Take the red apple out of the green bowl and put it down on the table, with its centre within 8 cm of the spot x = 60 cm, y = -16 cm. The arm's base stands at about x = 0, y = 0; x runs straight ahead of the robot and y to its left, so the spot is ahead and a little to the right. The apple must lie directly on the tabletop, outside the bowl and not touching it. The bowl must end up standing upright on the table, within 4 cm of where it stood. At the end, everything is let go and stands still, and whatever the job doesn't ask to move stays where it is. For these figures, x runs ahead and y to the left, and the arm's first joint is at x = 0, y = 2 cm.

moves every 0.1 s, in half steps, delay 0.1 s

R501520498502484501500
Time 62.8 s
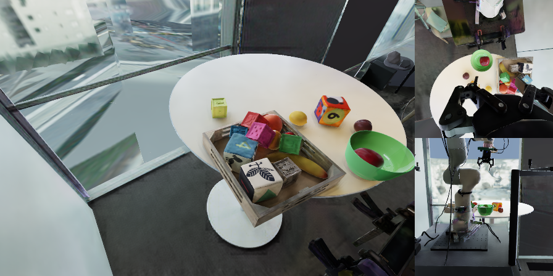C545 R613523342495598483407490466088e644452237

R501542496503468502500
R501570496506456502500
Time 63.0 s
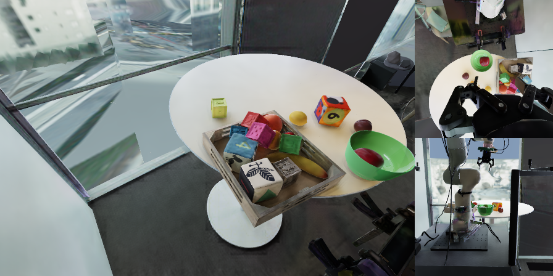C545 R613524341495598483408489463088e644452237

R503588495509450501500
R505600493510448503500
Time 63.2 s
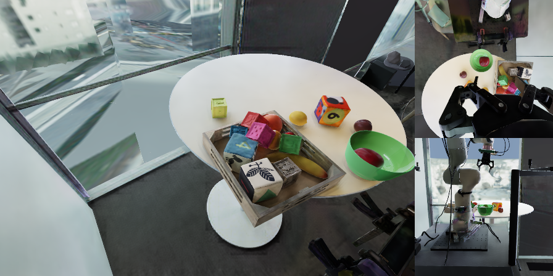C545 R612529341496598483412489453088e644452237

R507606490510446503500
R508606489512446504500
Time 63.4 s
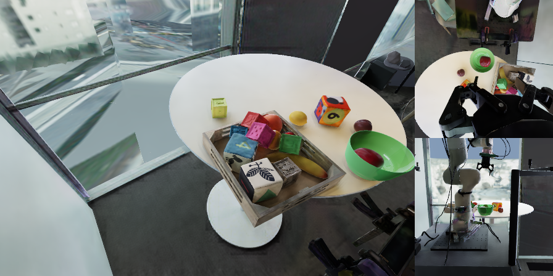C545 R612536341498599484419489442088e645452237

R508606489512444504500
R507604487512444504500
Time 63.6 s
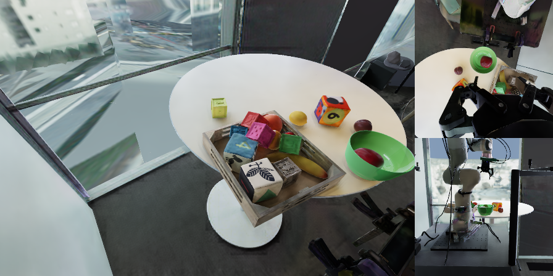C545 R612545340499599485428489432088e645452237

R505602489511444505500
R505602489511444505500
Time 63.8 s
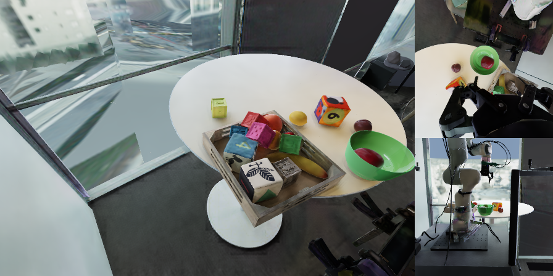C545 R613553339500599487438490422088e646452237

R504604491511444505500
R505606493512444504500
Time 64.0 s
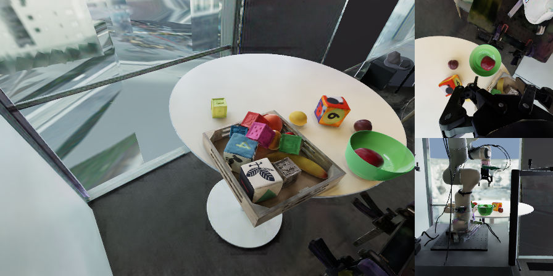C545 R613561338500599489449491414088e646452238

R503608495512444504500
R502608497510444503500
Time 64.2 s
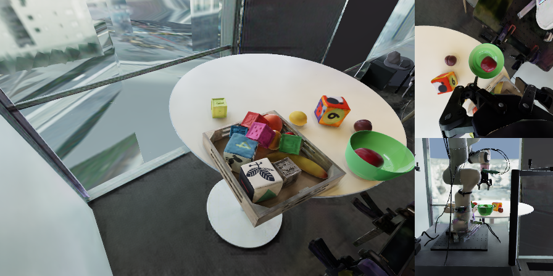C545 R613568337501600491461492408088e646452239

R503608500510446503500
R503600502509446501500
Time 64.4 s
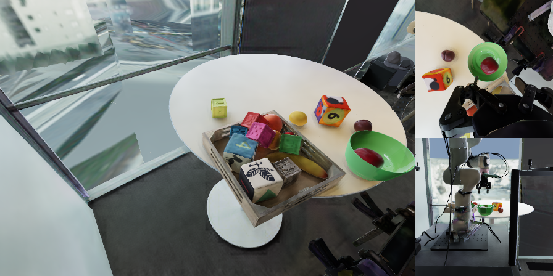C545 R613574337500600493471494405088e646452241

R502594504509444501500
R503576507509444501500
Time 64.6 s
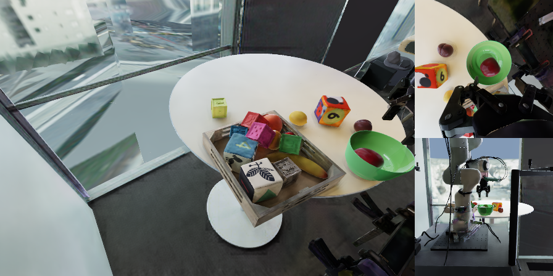C545 R613584336500600495487495401088e644451245

R503564507510444503500
R503540510509460501500
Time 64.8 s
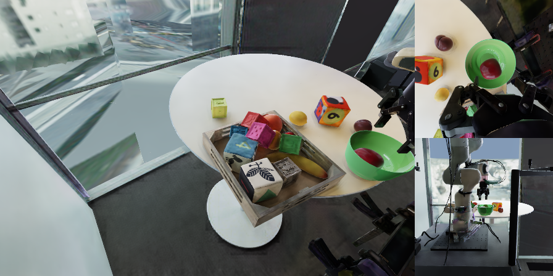C545 R613590336500600497501497400088e642451249

R503520510506476502500
R501506508504488501500
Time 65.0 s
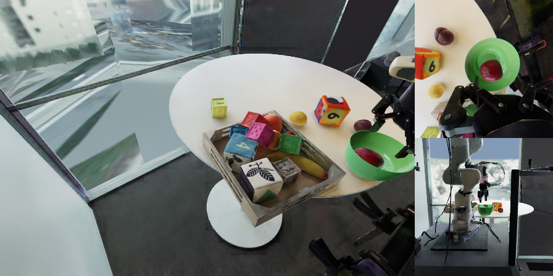C545 R613593336500600498510498401088e641451251

R500500510504492501500
R500500510504494501500
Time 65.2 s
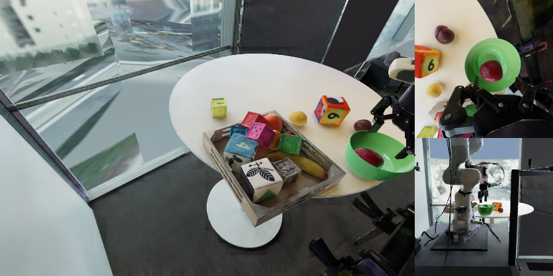C545 R613593336500600498513498401088e641451252

R501500508
R501500506
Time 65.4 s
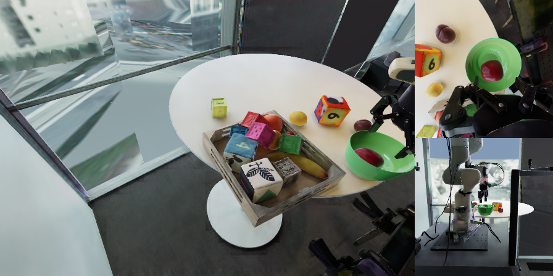C545 R613593336500600499514499401088e641451252

hold
hold
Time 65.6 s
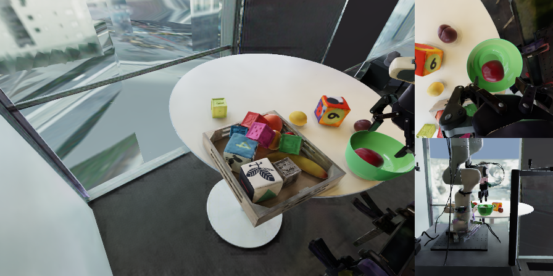C545 R613593337500600500515500401088e641451252

hold
hold
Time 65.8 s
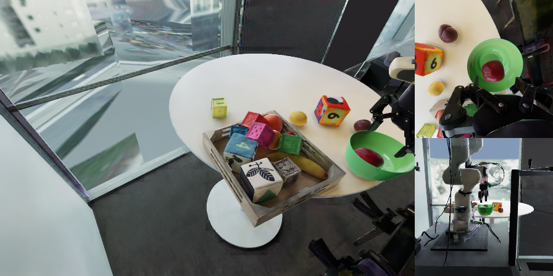C545 R613593337500600500515500401088e641451252

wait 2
R500520503500498500500
R498538506500494500500
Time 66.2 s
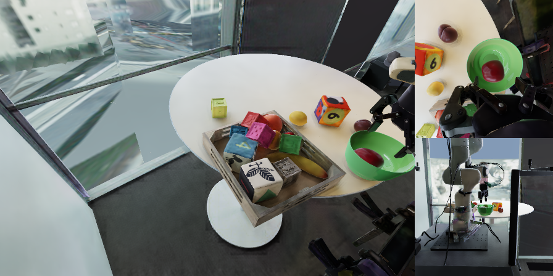C545 R613594337500600500515500401088e641451252

R498558506498490499500
R495568507497490500500
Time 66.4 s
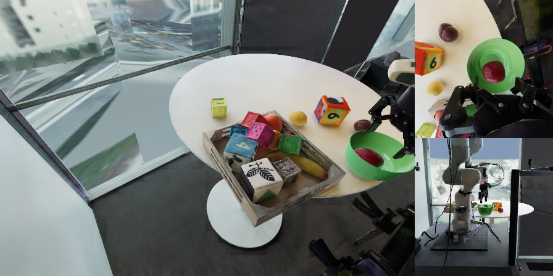C545 R613596337500600501518501402088e640451254

R495556507497492500500
R497552505
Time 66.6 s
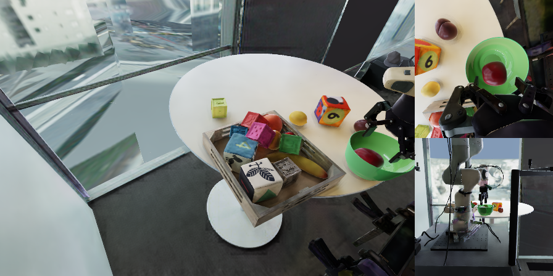C545 R613600337499600501521501402088e637452258

R498544506
R498538506
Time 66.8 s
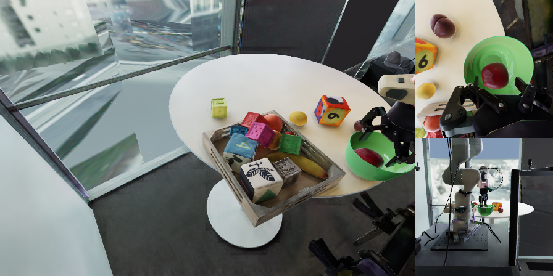C545 R613604337500600501522501403088e633453262

R498532506
R498524506
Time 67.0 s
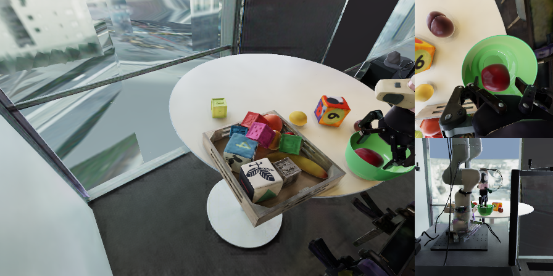C545 R613606337500600500523501403088e631453264

R497520505
R495520504
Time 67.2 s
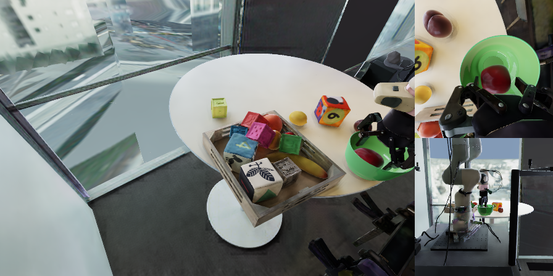C545 R614608337500600500523500403088e629454266

R495520504
R493522503
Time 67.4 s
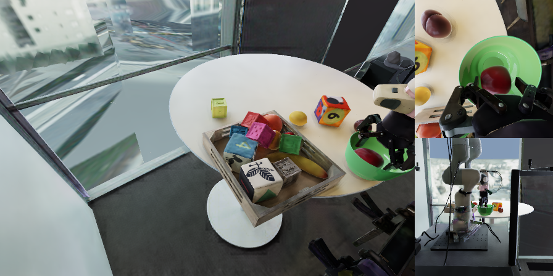C545 R614609337500600500523500403088e628454266

R493520503
R490514503
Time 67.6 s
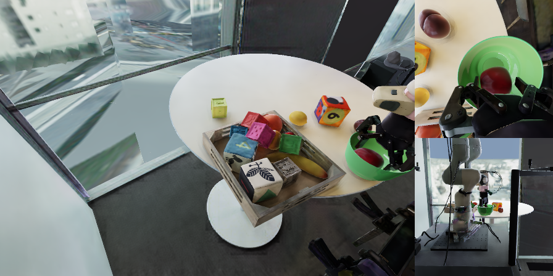C545 R614610337500600500523501403088e627454268

R490510503
R491504506
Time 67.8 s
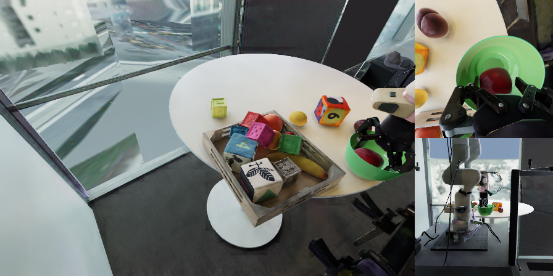C545 R614611336500600500523500403088e626455269

R491502506
R490502507499502502460
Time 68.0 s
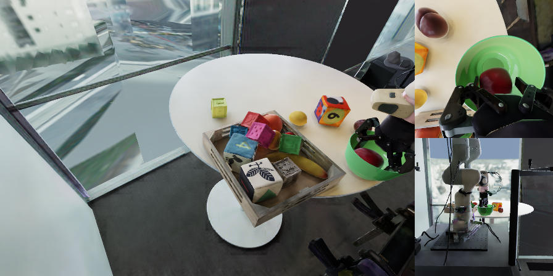C545 R614612336500600500523500403088e626455269

R491502506500502500460
R495502504498502499460
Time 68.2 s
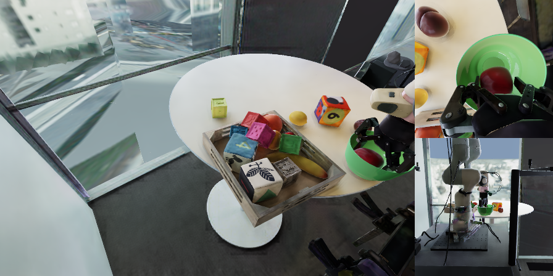C545 R613611337499600500522501403079e625455269

R499502502498502499460
R501504498498502499460
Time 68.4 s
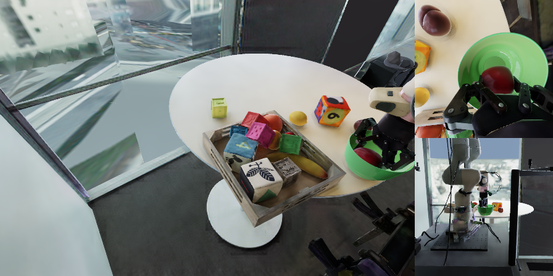C545 R613611337499600501523501403070e625455269

R502504497498502499460
R502504497498502499460
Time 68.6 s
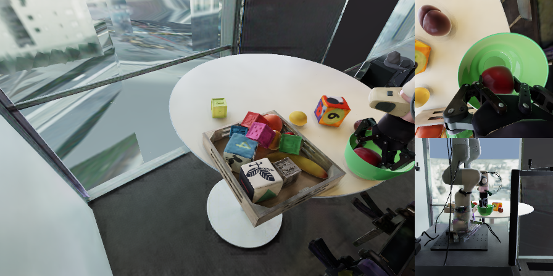C545 R613611337499600501523501403070e625455269

R502504497
R502504497
R502504497
R502504497
R502504497
R501504496
R501504496
R501504496
R501504496
R501504496
R501504496
R501504496
R501470496
R502434497
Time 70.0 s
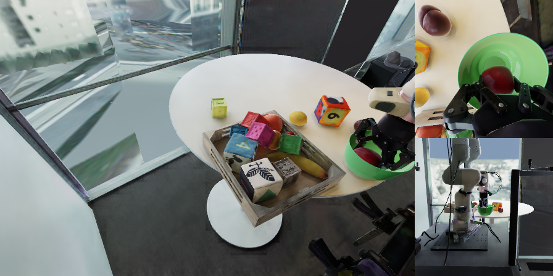C545 R613611338500600501522501403070e625455269

R501388496
R498348496
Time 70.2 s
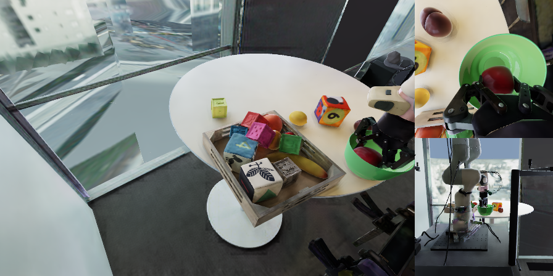C545 R613609338502600500523499403070e627454267

R492336511501502506490
R491340526503502507490
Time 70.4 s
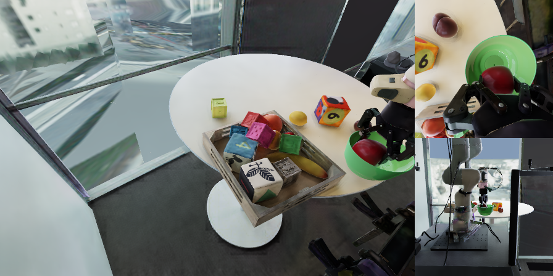C545 R612601339502600499523499403070e633453261

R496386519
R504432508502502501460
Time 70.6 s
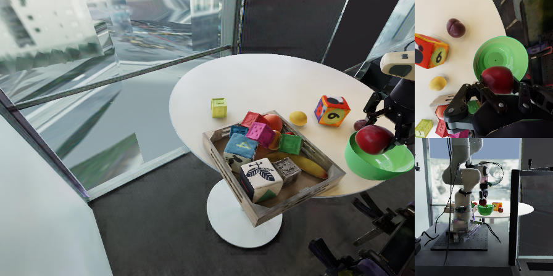C545 R610590342499600500522500402064e640452254

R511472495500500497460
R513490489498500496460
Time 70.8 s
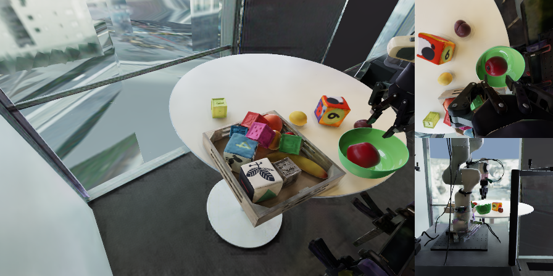C545 R609585343498600500522501402045e643451251

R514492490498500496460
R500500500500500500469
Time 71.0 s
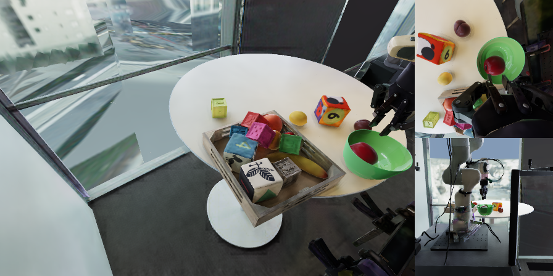C545 R610585343498600500522500402026e643451251

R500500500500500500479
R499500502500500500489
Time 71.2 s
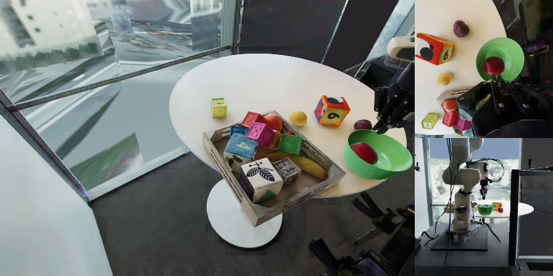C545 R610585342499600500522500402005e643451251

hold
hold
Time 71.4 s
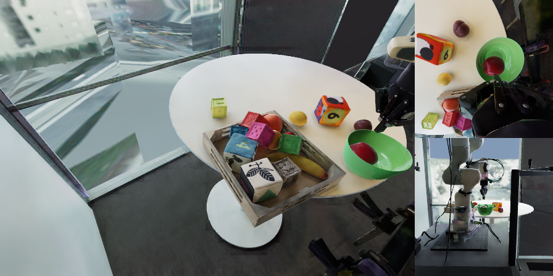C545 R610585342499600500522500402000e643451251

hold
R500510500500516500540
R502520497500532500540
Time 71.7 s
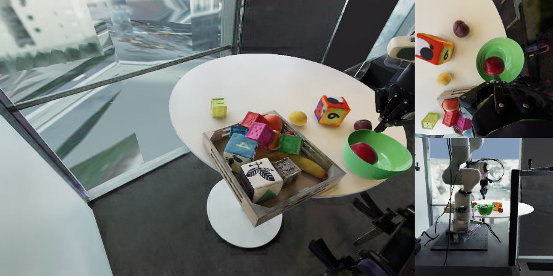C545 R610585342499600500521500402001e643451251

R505532496500544500540
R506542495501548498540
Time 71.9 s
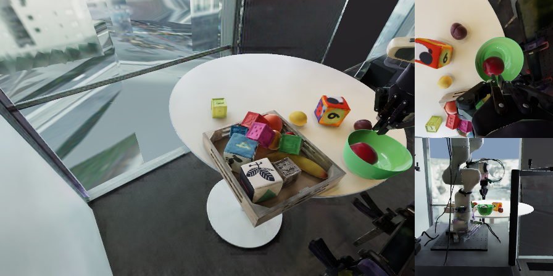C545 R610586342499600499513499401017e642451252

R505546496503552500540
R503546495504554501540
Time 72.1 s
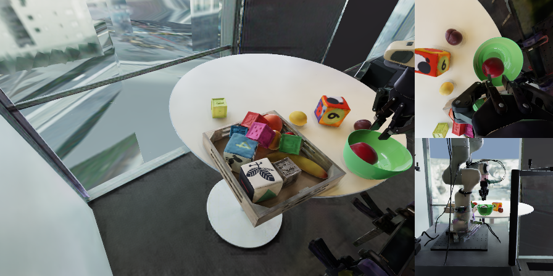C545 R611588342500600499501499400037e641451253

R502540497503554502540
R501534496503554502536
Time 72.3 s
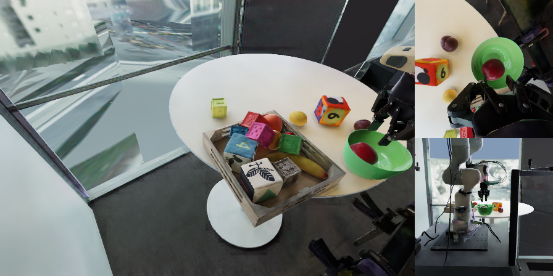C545 R611591341501600499488499401056e639451255

R501522498503538502527
R497514500505524503517
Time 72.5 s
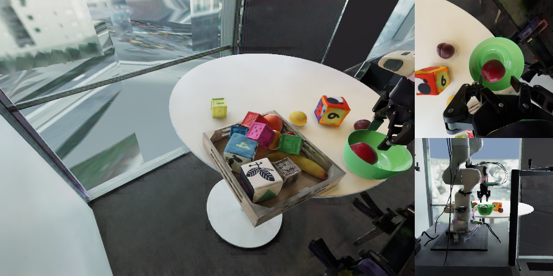C545 R612593341501600499476499403075e638452256

R497508500504512505508
R497506500504508505500
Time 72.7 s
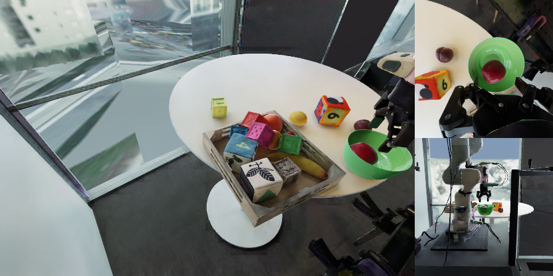C545 R612594341502600499471499404088e637452256

R497506500504506505500
R497506500504504505500
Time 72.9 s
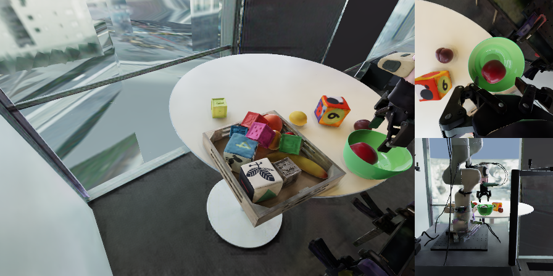C545 R612594341501600499470500405088e637452256

R498506499
R500504497
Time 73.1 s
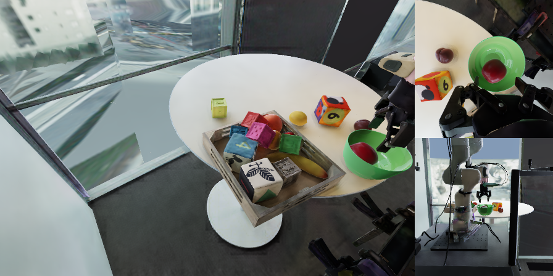C545 R611594341500600500468500405088e637452256

hold
hold
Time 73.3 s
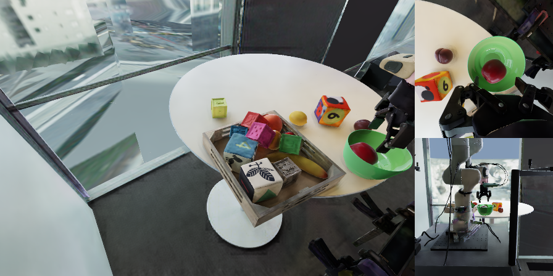C545 R611595341500600500467500405088e637452256

hold
hold
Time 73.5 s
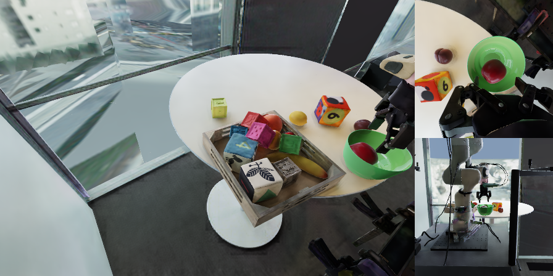C545 R611595341500600500467500405088e637452256

R499516502
R497534500
R498554499
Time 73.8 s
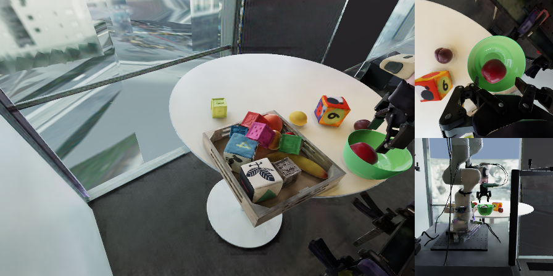C545 R611595341499600501468500405088e637452257

R498564499
R497554500
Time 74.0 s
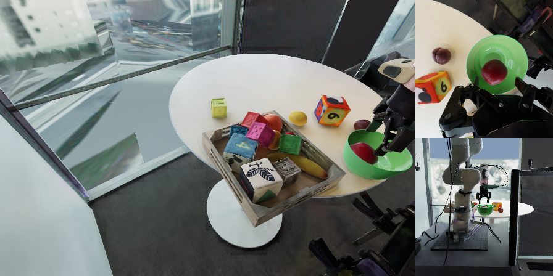C545 R611598341498600501467500405088e635452259

R496548502
R495542504
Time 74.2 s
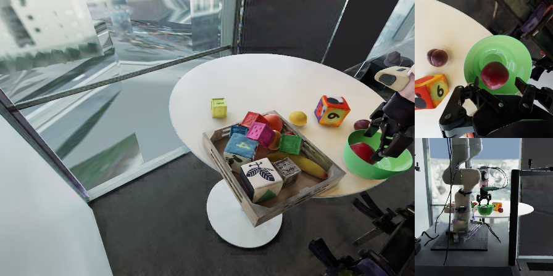C545 R612602340498600501467500405088e632453262

R494536505
R494530505
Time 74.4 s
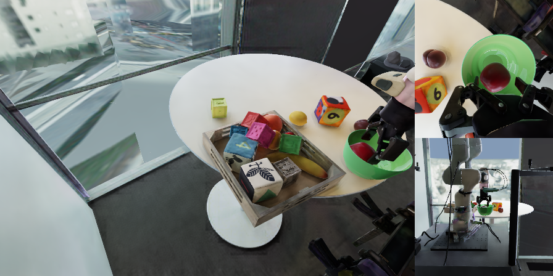C545 R612605340499600501467500405088e629454265

R494522505
R493520507
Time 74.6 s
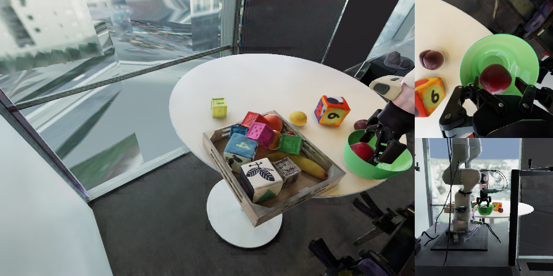C545 R612607340499600501467500405088e628454267

R493518507
R493520507
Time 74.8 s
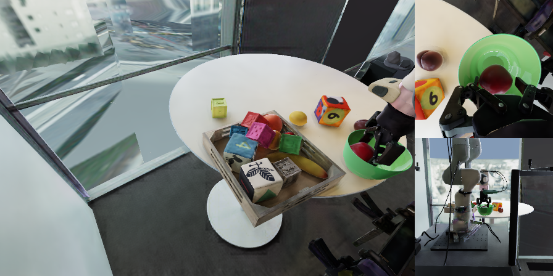C545 R612609340499600500467500405088e626455268

R494520508
R493516510
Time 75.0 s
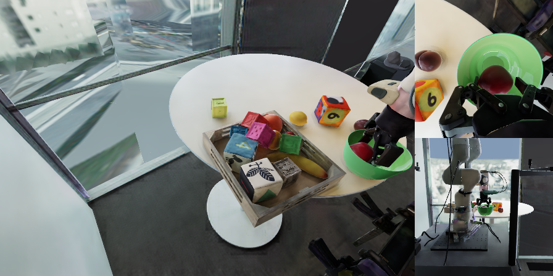C545 R612610340499600501467500405088e625455269

R493510510
R493506510
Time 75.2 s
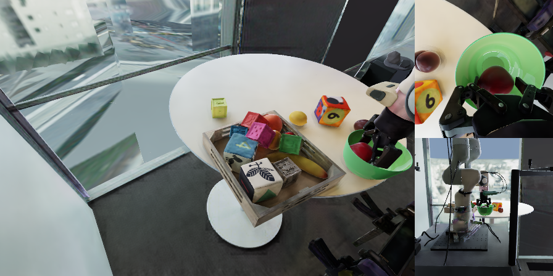C545 R612611339499600501467500405088e624455270

R493502510
R493500510
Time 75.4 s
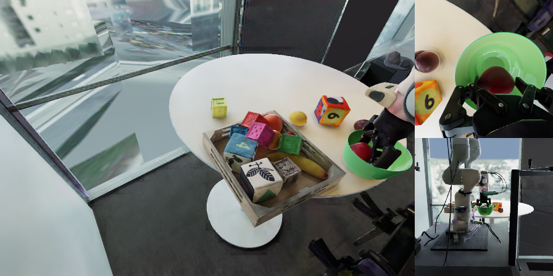C545 R612612340499600500468500405088e624456271

R493500510500498497460
R494500508498498499460
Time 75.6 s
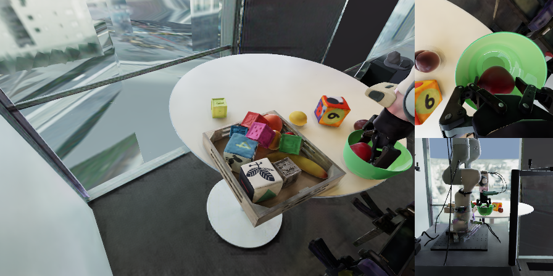C545 R612612340499600501468500405086e624456271

R497502505498498499460
R500504500498500499460
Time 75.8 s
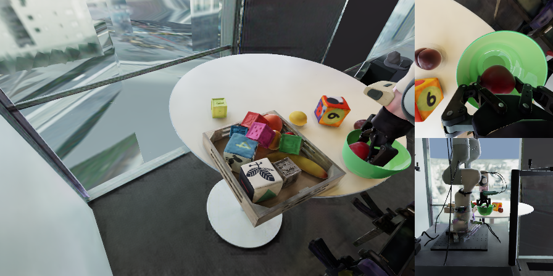C545 R611611341499600501468501405078e624456271

R502504497498500499460
R502504497498500499460
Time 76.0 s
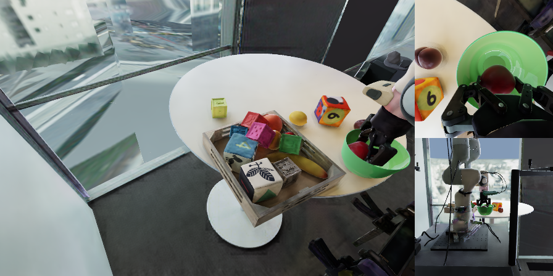C545 R611611341499600501468501405078e623456271

R502504497
R502504497
R502504497
R502504497
R502504497
R502504497
R502504497
R502504497
R502504497
R503504495
R503504495
R503504495
R503468495
R503434495
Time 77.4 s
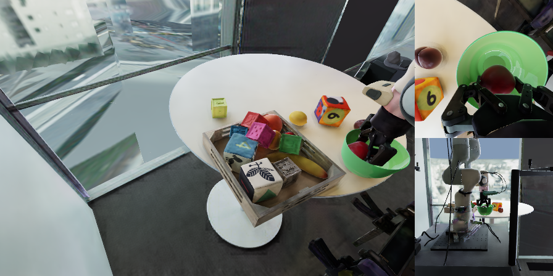C545 R611611341499600501469501405078e623456271

R501388496
R496348495
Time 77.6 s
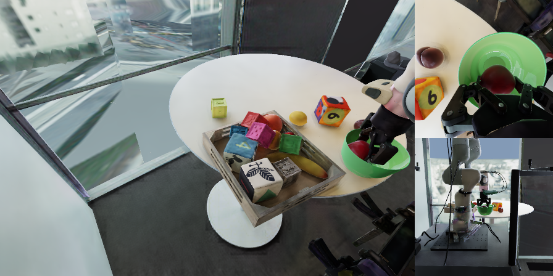C545 R611609342502600500470501405078e625455269

R490336510501504506490
R488340523501504506490
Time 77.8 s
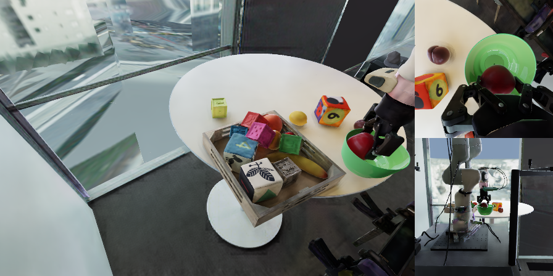C545 R610601343502600500470500405078e631453264

R496386519502504504490
R506432509
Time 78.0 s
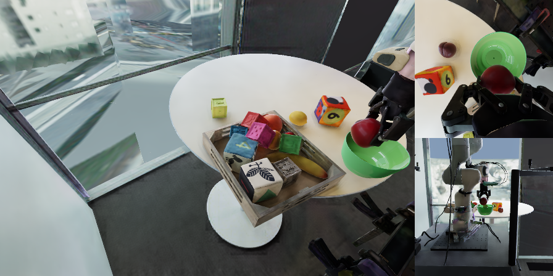C545 R608590345499600500470500405078e637452257

R512470497
R516488492
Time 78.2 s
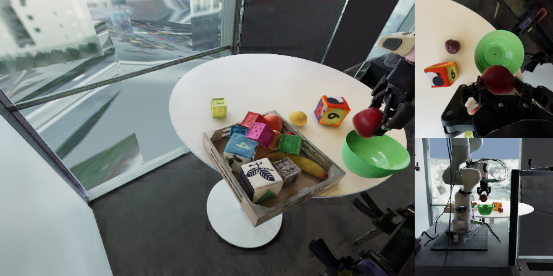C545 R607585347498600500470500405078e639451254

R516490492
R516490492
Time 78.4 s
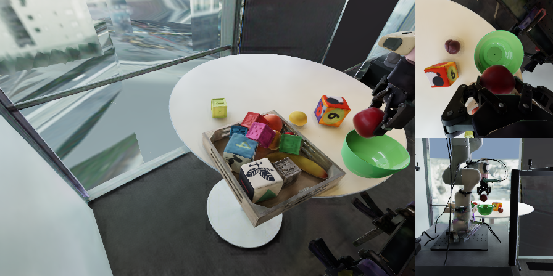C545 R607585346498600500470500405078e639451254

R513488492
R507488493
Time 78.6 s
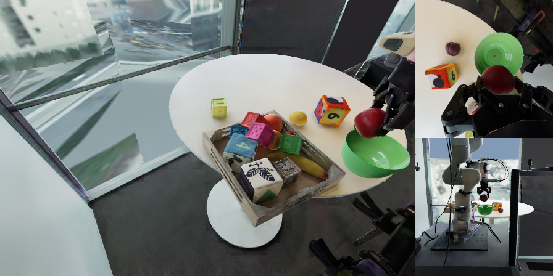C545 R609585346500600500469500405078e639451254

R502490494
R499494494
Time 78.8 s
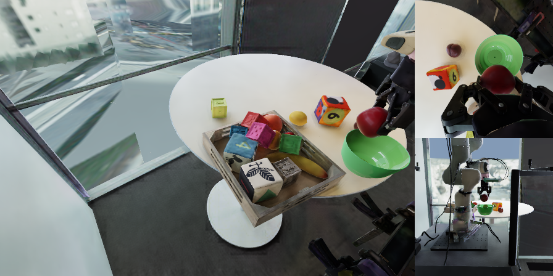C545 R609584346500600500468500405078e640451253

R497500493
R499502494
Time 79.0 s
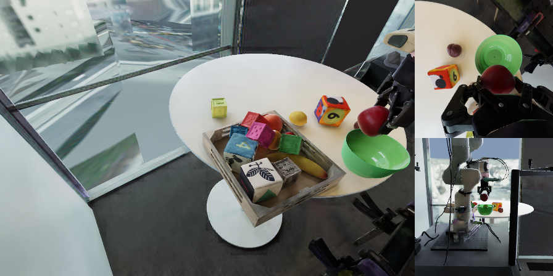C545 R609583346500600500468500405078e641451252

R500504497
hold
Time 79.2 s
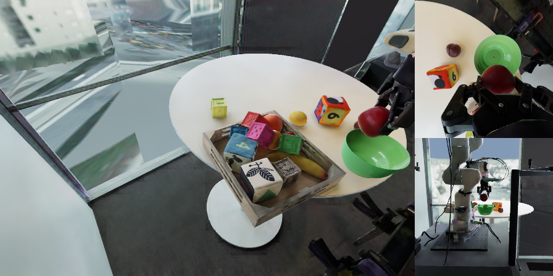C545 R609583345500600500468500405078e641451252

hold
R499502504
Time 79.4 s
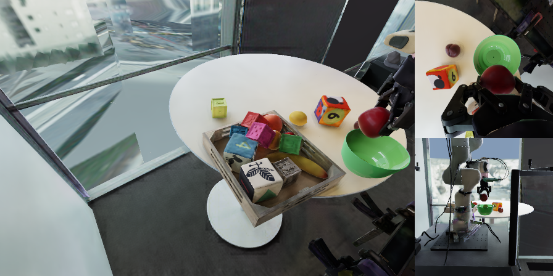C545 R609583345500600500468500405078e641451252

R499502504
R499502504
R499502504
R499502504
R499502504
R499502504
R499502504
R499502504
R499502504
R491500533497496498490
R484500560492490497490
R482500570489488495490
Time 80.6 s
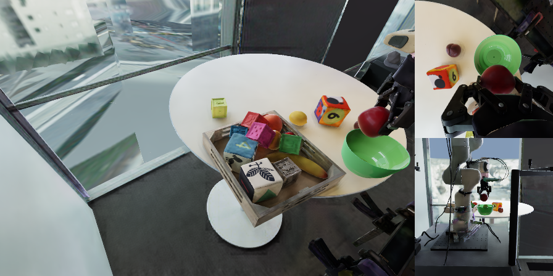C545 R609583347500600501469501405078e640451253

R473502582485486494490
R472504588483486493490
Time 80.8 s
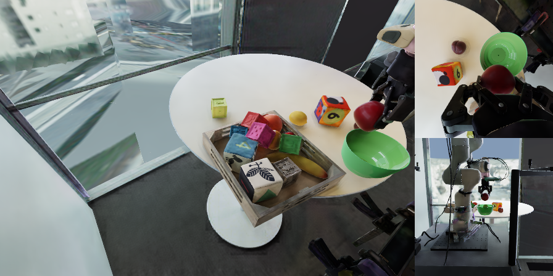C545 R608582352501600500471500404078e637452257

R467504594480484493490
R466504599480484493490
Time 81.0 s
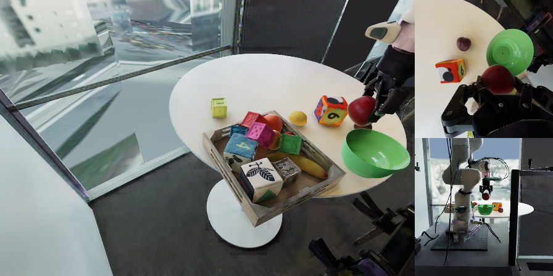C545 R607582358502600498474498403078e632453262

R467502602480484493490
R464502602480484493490
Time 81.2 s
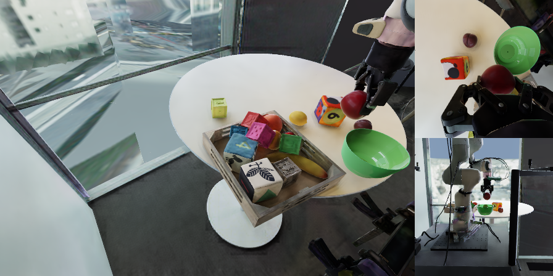C545 R605582364504600494478495403078e626455268

R462502601482484494490
R461502603481482496490
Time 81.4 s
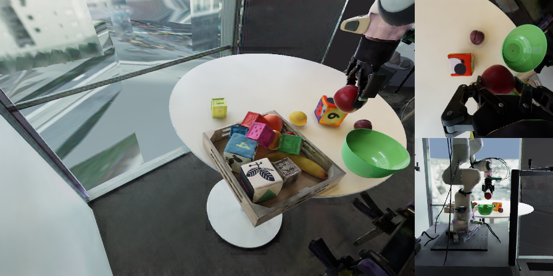C545 R604582371507599492481493402078e621458275

R464500602481484496490
R466500603481484496490
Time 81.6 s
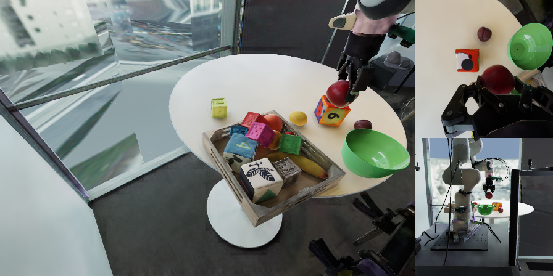C545 R601582378509599489484490402078e616461281

R464500605481484496490
R460502604480484498490
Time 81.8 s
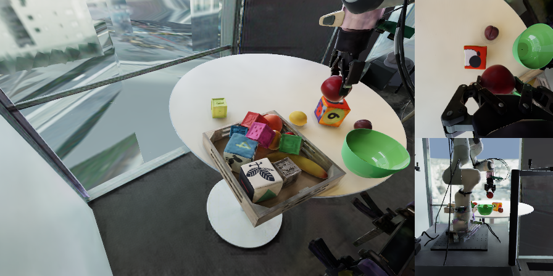C545 R600582383511599487487488402078e613465285

R460514601481484499490
R460526601481482499490
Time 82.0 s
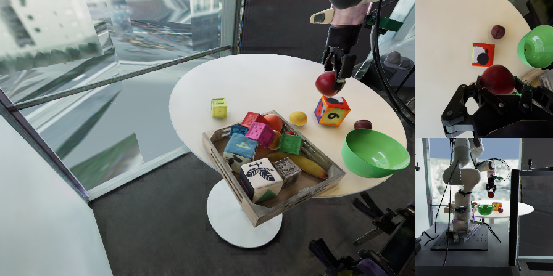C545 R598582392514598483491484402078e609472293

R460534597481484499490
R465556576481484499490
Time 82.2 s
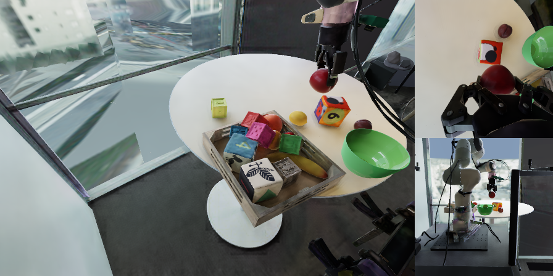C545 R597584399516597480494481402078e607479300

R469574557481482499490
R475584539481482499490
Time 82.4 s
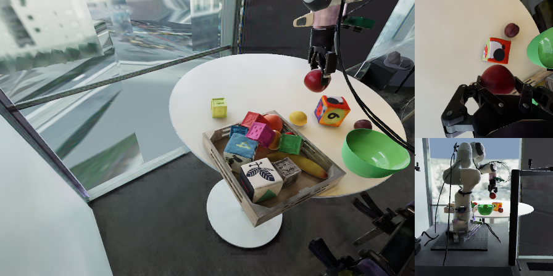C545 R596588404518596478497478403078e606487306

R477584523487488501490
R480574515490492503490
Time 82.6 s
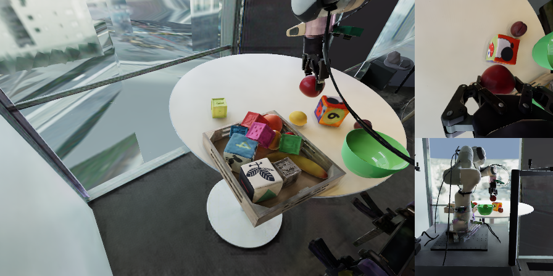C545 R595596406520595475500475403078e605494311

R481558509492494504490
R480542508495496507490
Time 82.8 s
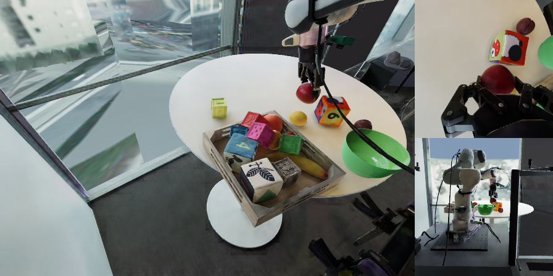C545 R595603406522594473501472404078e604499313

R481530509498496506490
R481522506500498507490
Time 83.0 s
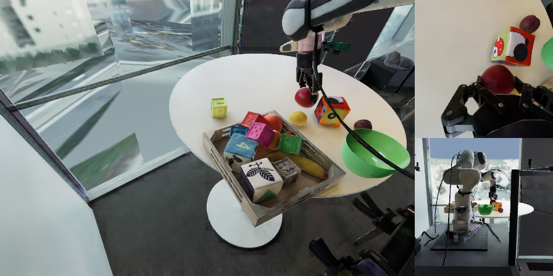C545 R595607406523593472501471404078e604502314

R481518506500498507490
R480516503500498507490
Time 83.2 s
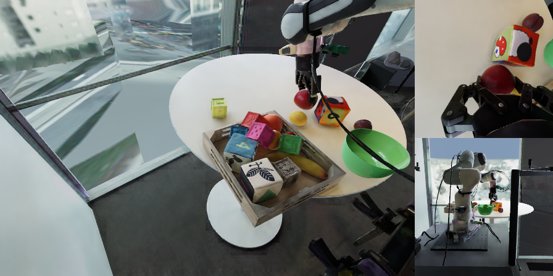C545 R595609406523593472501471404078e603503315

R482516502499498509490
R482516502499498509490
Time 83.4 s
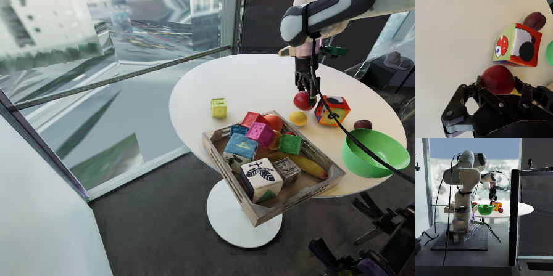C545 R595610406523593472501471404078e603504315

R483516500499498509490
R483514500500498507490
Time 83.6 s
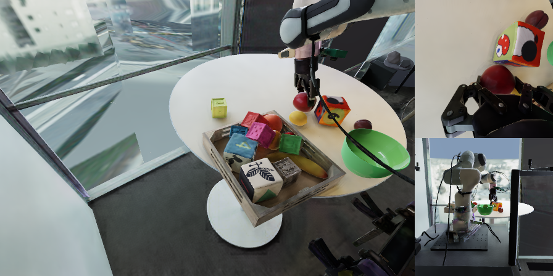C545 R595611406523593472501471404078e603504315

R483508500500498507490
R483502500500498507490
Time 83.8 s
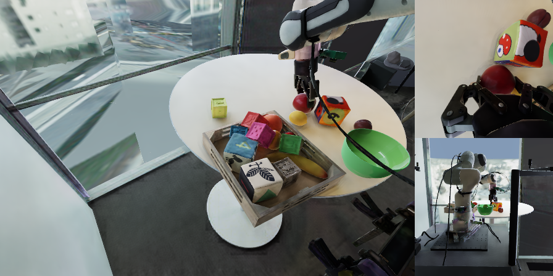C545 R595612406523593472501471404078e603505316

R483502500500498507490
R483502500500498507490
R483502500500498507490
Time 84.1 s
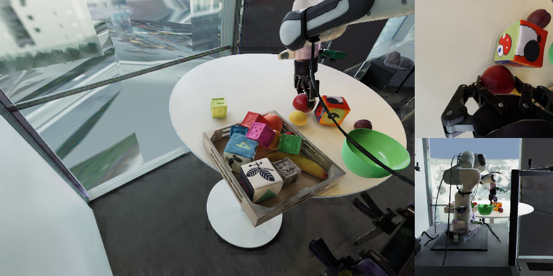C545 R595612406523593472502471404078e603505316

R483502500500500507490
R483502500501500506490
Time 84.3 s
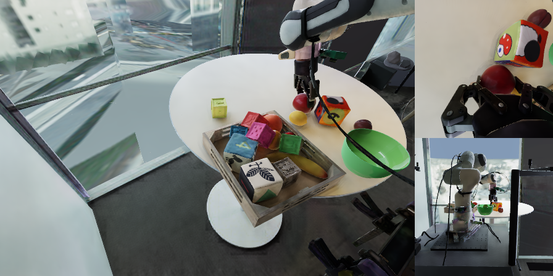C545 R595613406522593472502471404078e603505316

R483502500501500506490
R483502500
R483502500
R487502501501500506514
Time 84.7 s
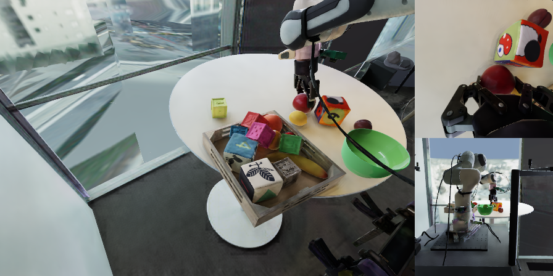C545 R595613406522593472502471404078e603505316

R494502501501500506510
R494500501501500506510
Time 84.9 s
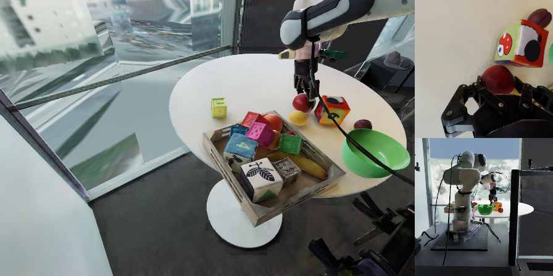C545 R595613406522594472502471404081e604505316

R496498499
R494488501
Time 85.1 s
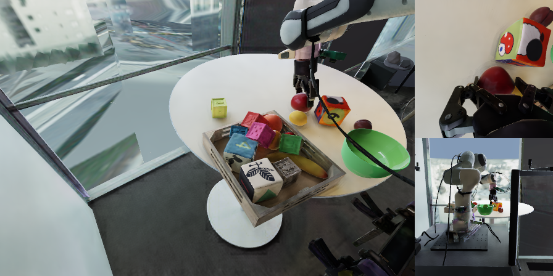C545 R595613407521594473502472404088e604505316

R493478503
R485446511
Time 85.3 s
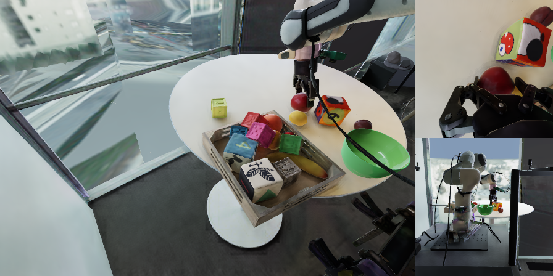C545 R595613407521594473502472404088e604505316

R479416519
R473384525
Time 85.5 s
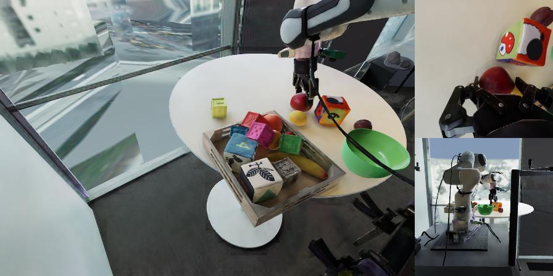C545 R594611408520594474503473404088e604505316

R470364528
R473366527
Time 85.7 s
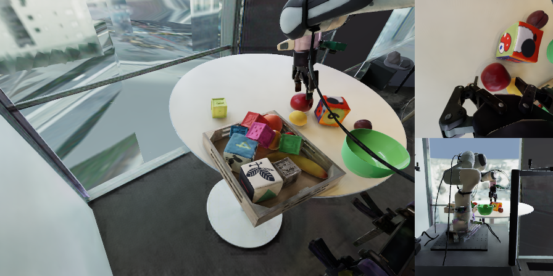C545 R592604410520595474504473404088e604505316

R474376526
R484420518
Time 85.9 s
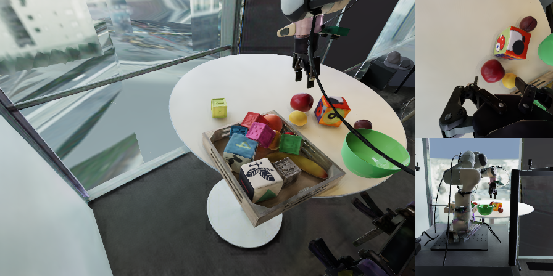C545 R589594412519595474504473404088e605505316

R492460511
R497492505
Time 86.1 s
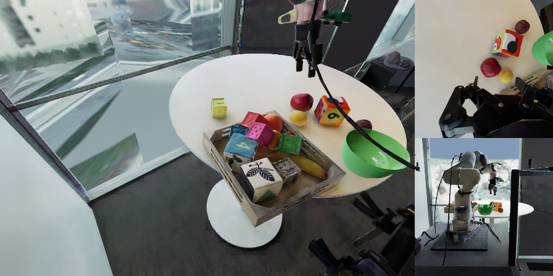C545 R588587414518595474505473404088e606506317

R498504499496502495500
R498502496496502495500
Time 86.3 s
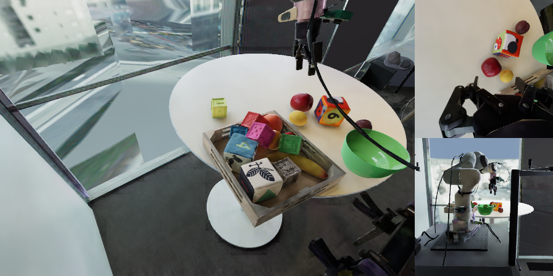C545 R588586415518595474505473404088e607508318

R499494494496504495500
R498490499
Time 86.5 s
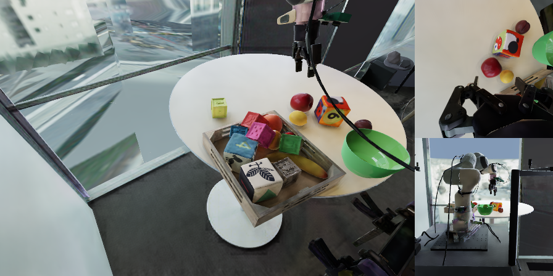C545 R588588414519594473504471404088e607510319

R499488502
R499490504
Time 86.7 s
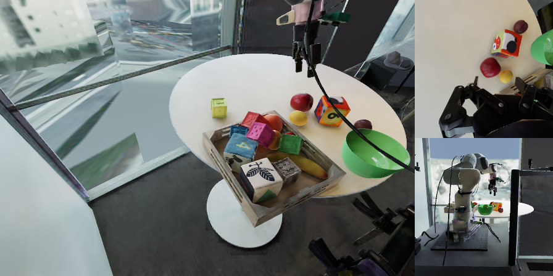C545 R588587414519594472503470404088e607512319

R500494503
Re500492497
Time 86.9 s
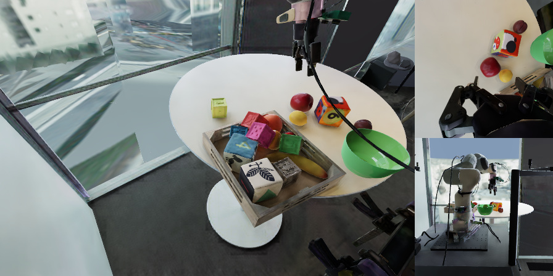C545 R588586414519594472503471404088e607513320

Re498490496
Re498488496
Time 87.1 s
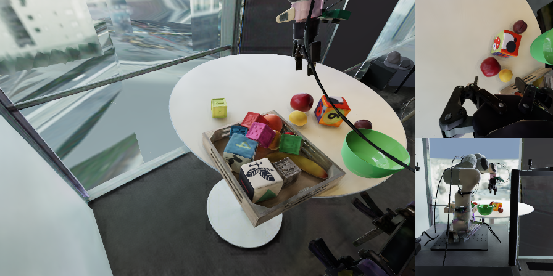C545 R588586415519594472503471404088e607513320

Re496488495
Re496488495
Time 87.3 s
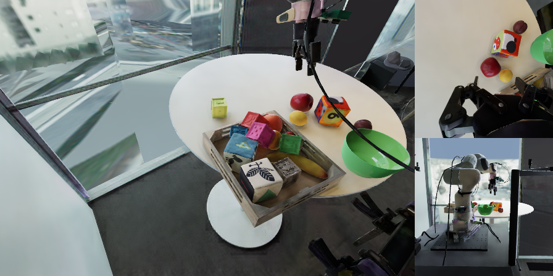C545 R588586415520594472503471404088e607513320

Re496486495
Re496486495
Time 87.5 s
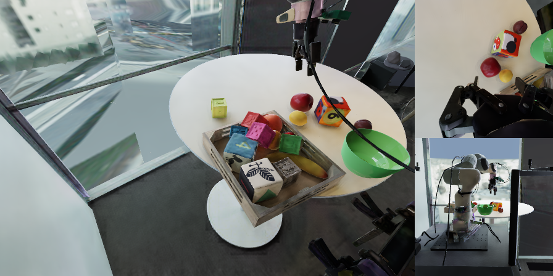C545 R588586415520594472503471404088e607513320

Re496486495
Re496486495
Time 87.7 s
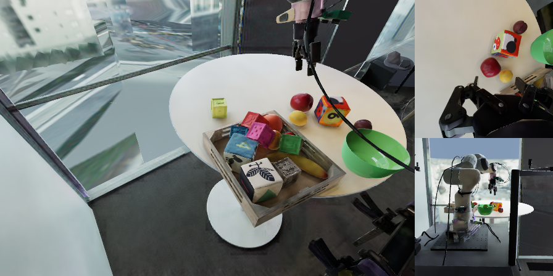C545 R588586415520594472503471404088e607513320

Re496486495
Re496486495
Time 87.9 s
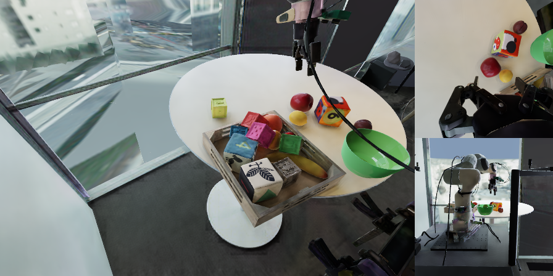C545 R588586415520594472503471404088e607513320

Re496486495
Re496486495
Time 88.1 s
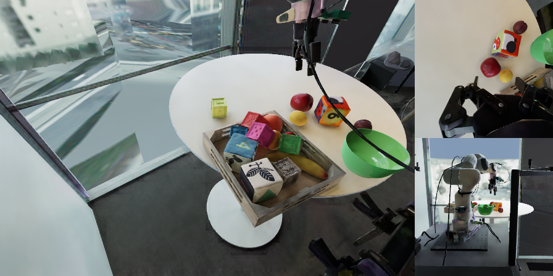C545 R588586415520594472503471404088e607513320

Re496486495
Re496486495
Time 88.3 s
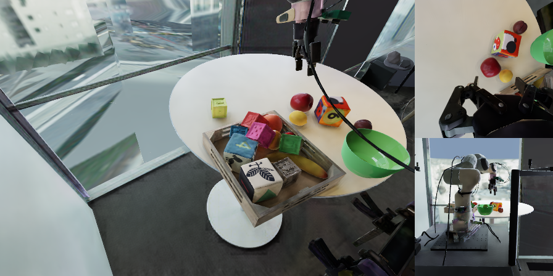C545 R588586415520594472503471404088e607513320

Re496486495
Re496486495
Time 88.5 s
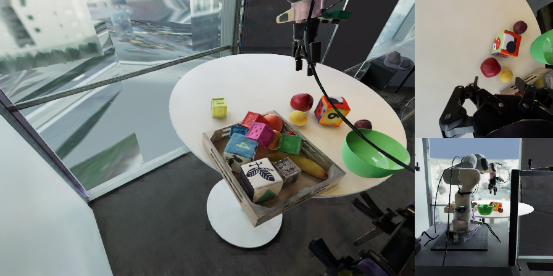C545 R588586415520594472503471404088e607513320

done
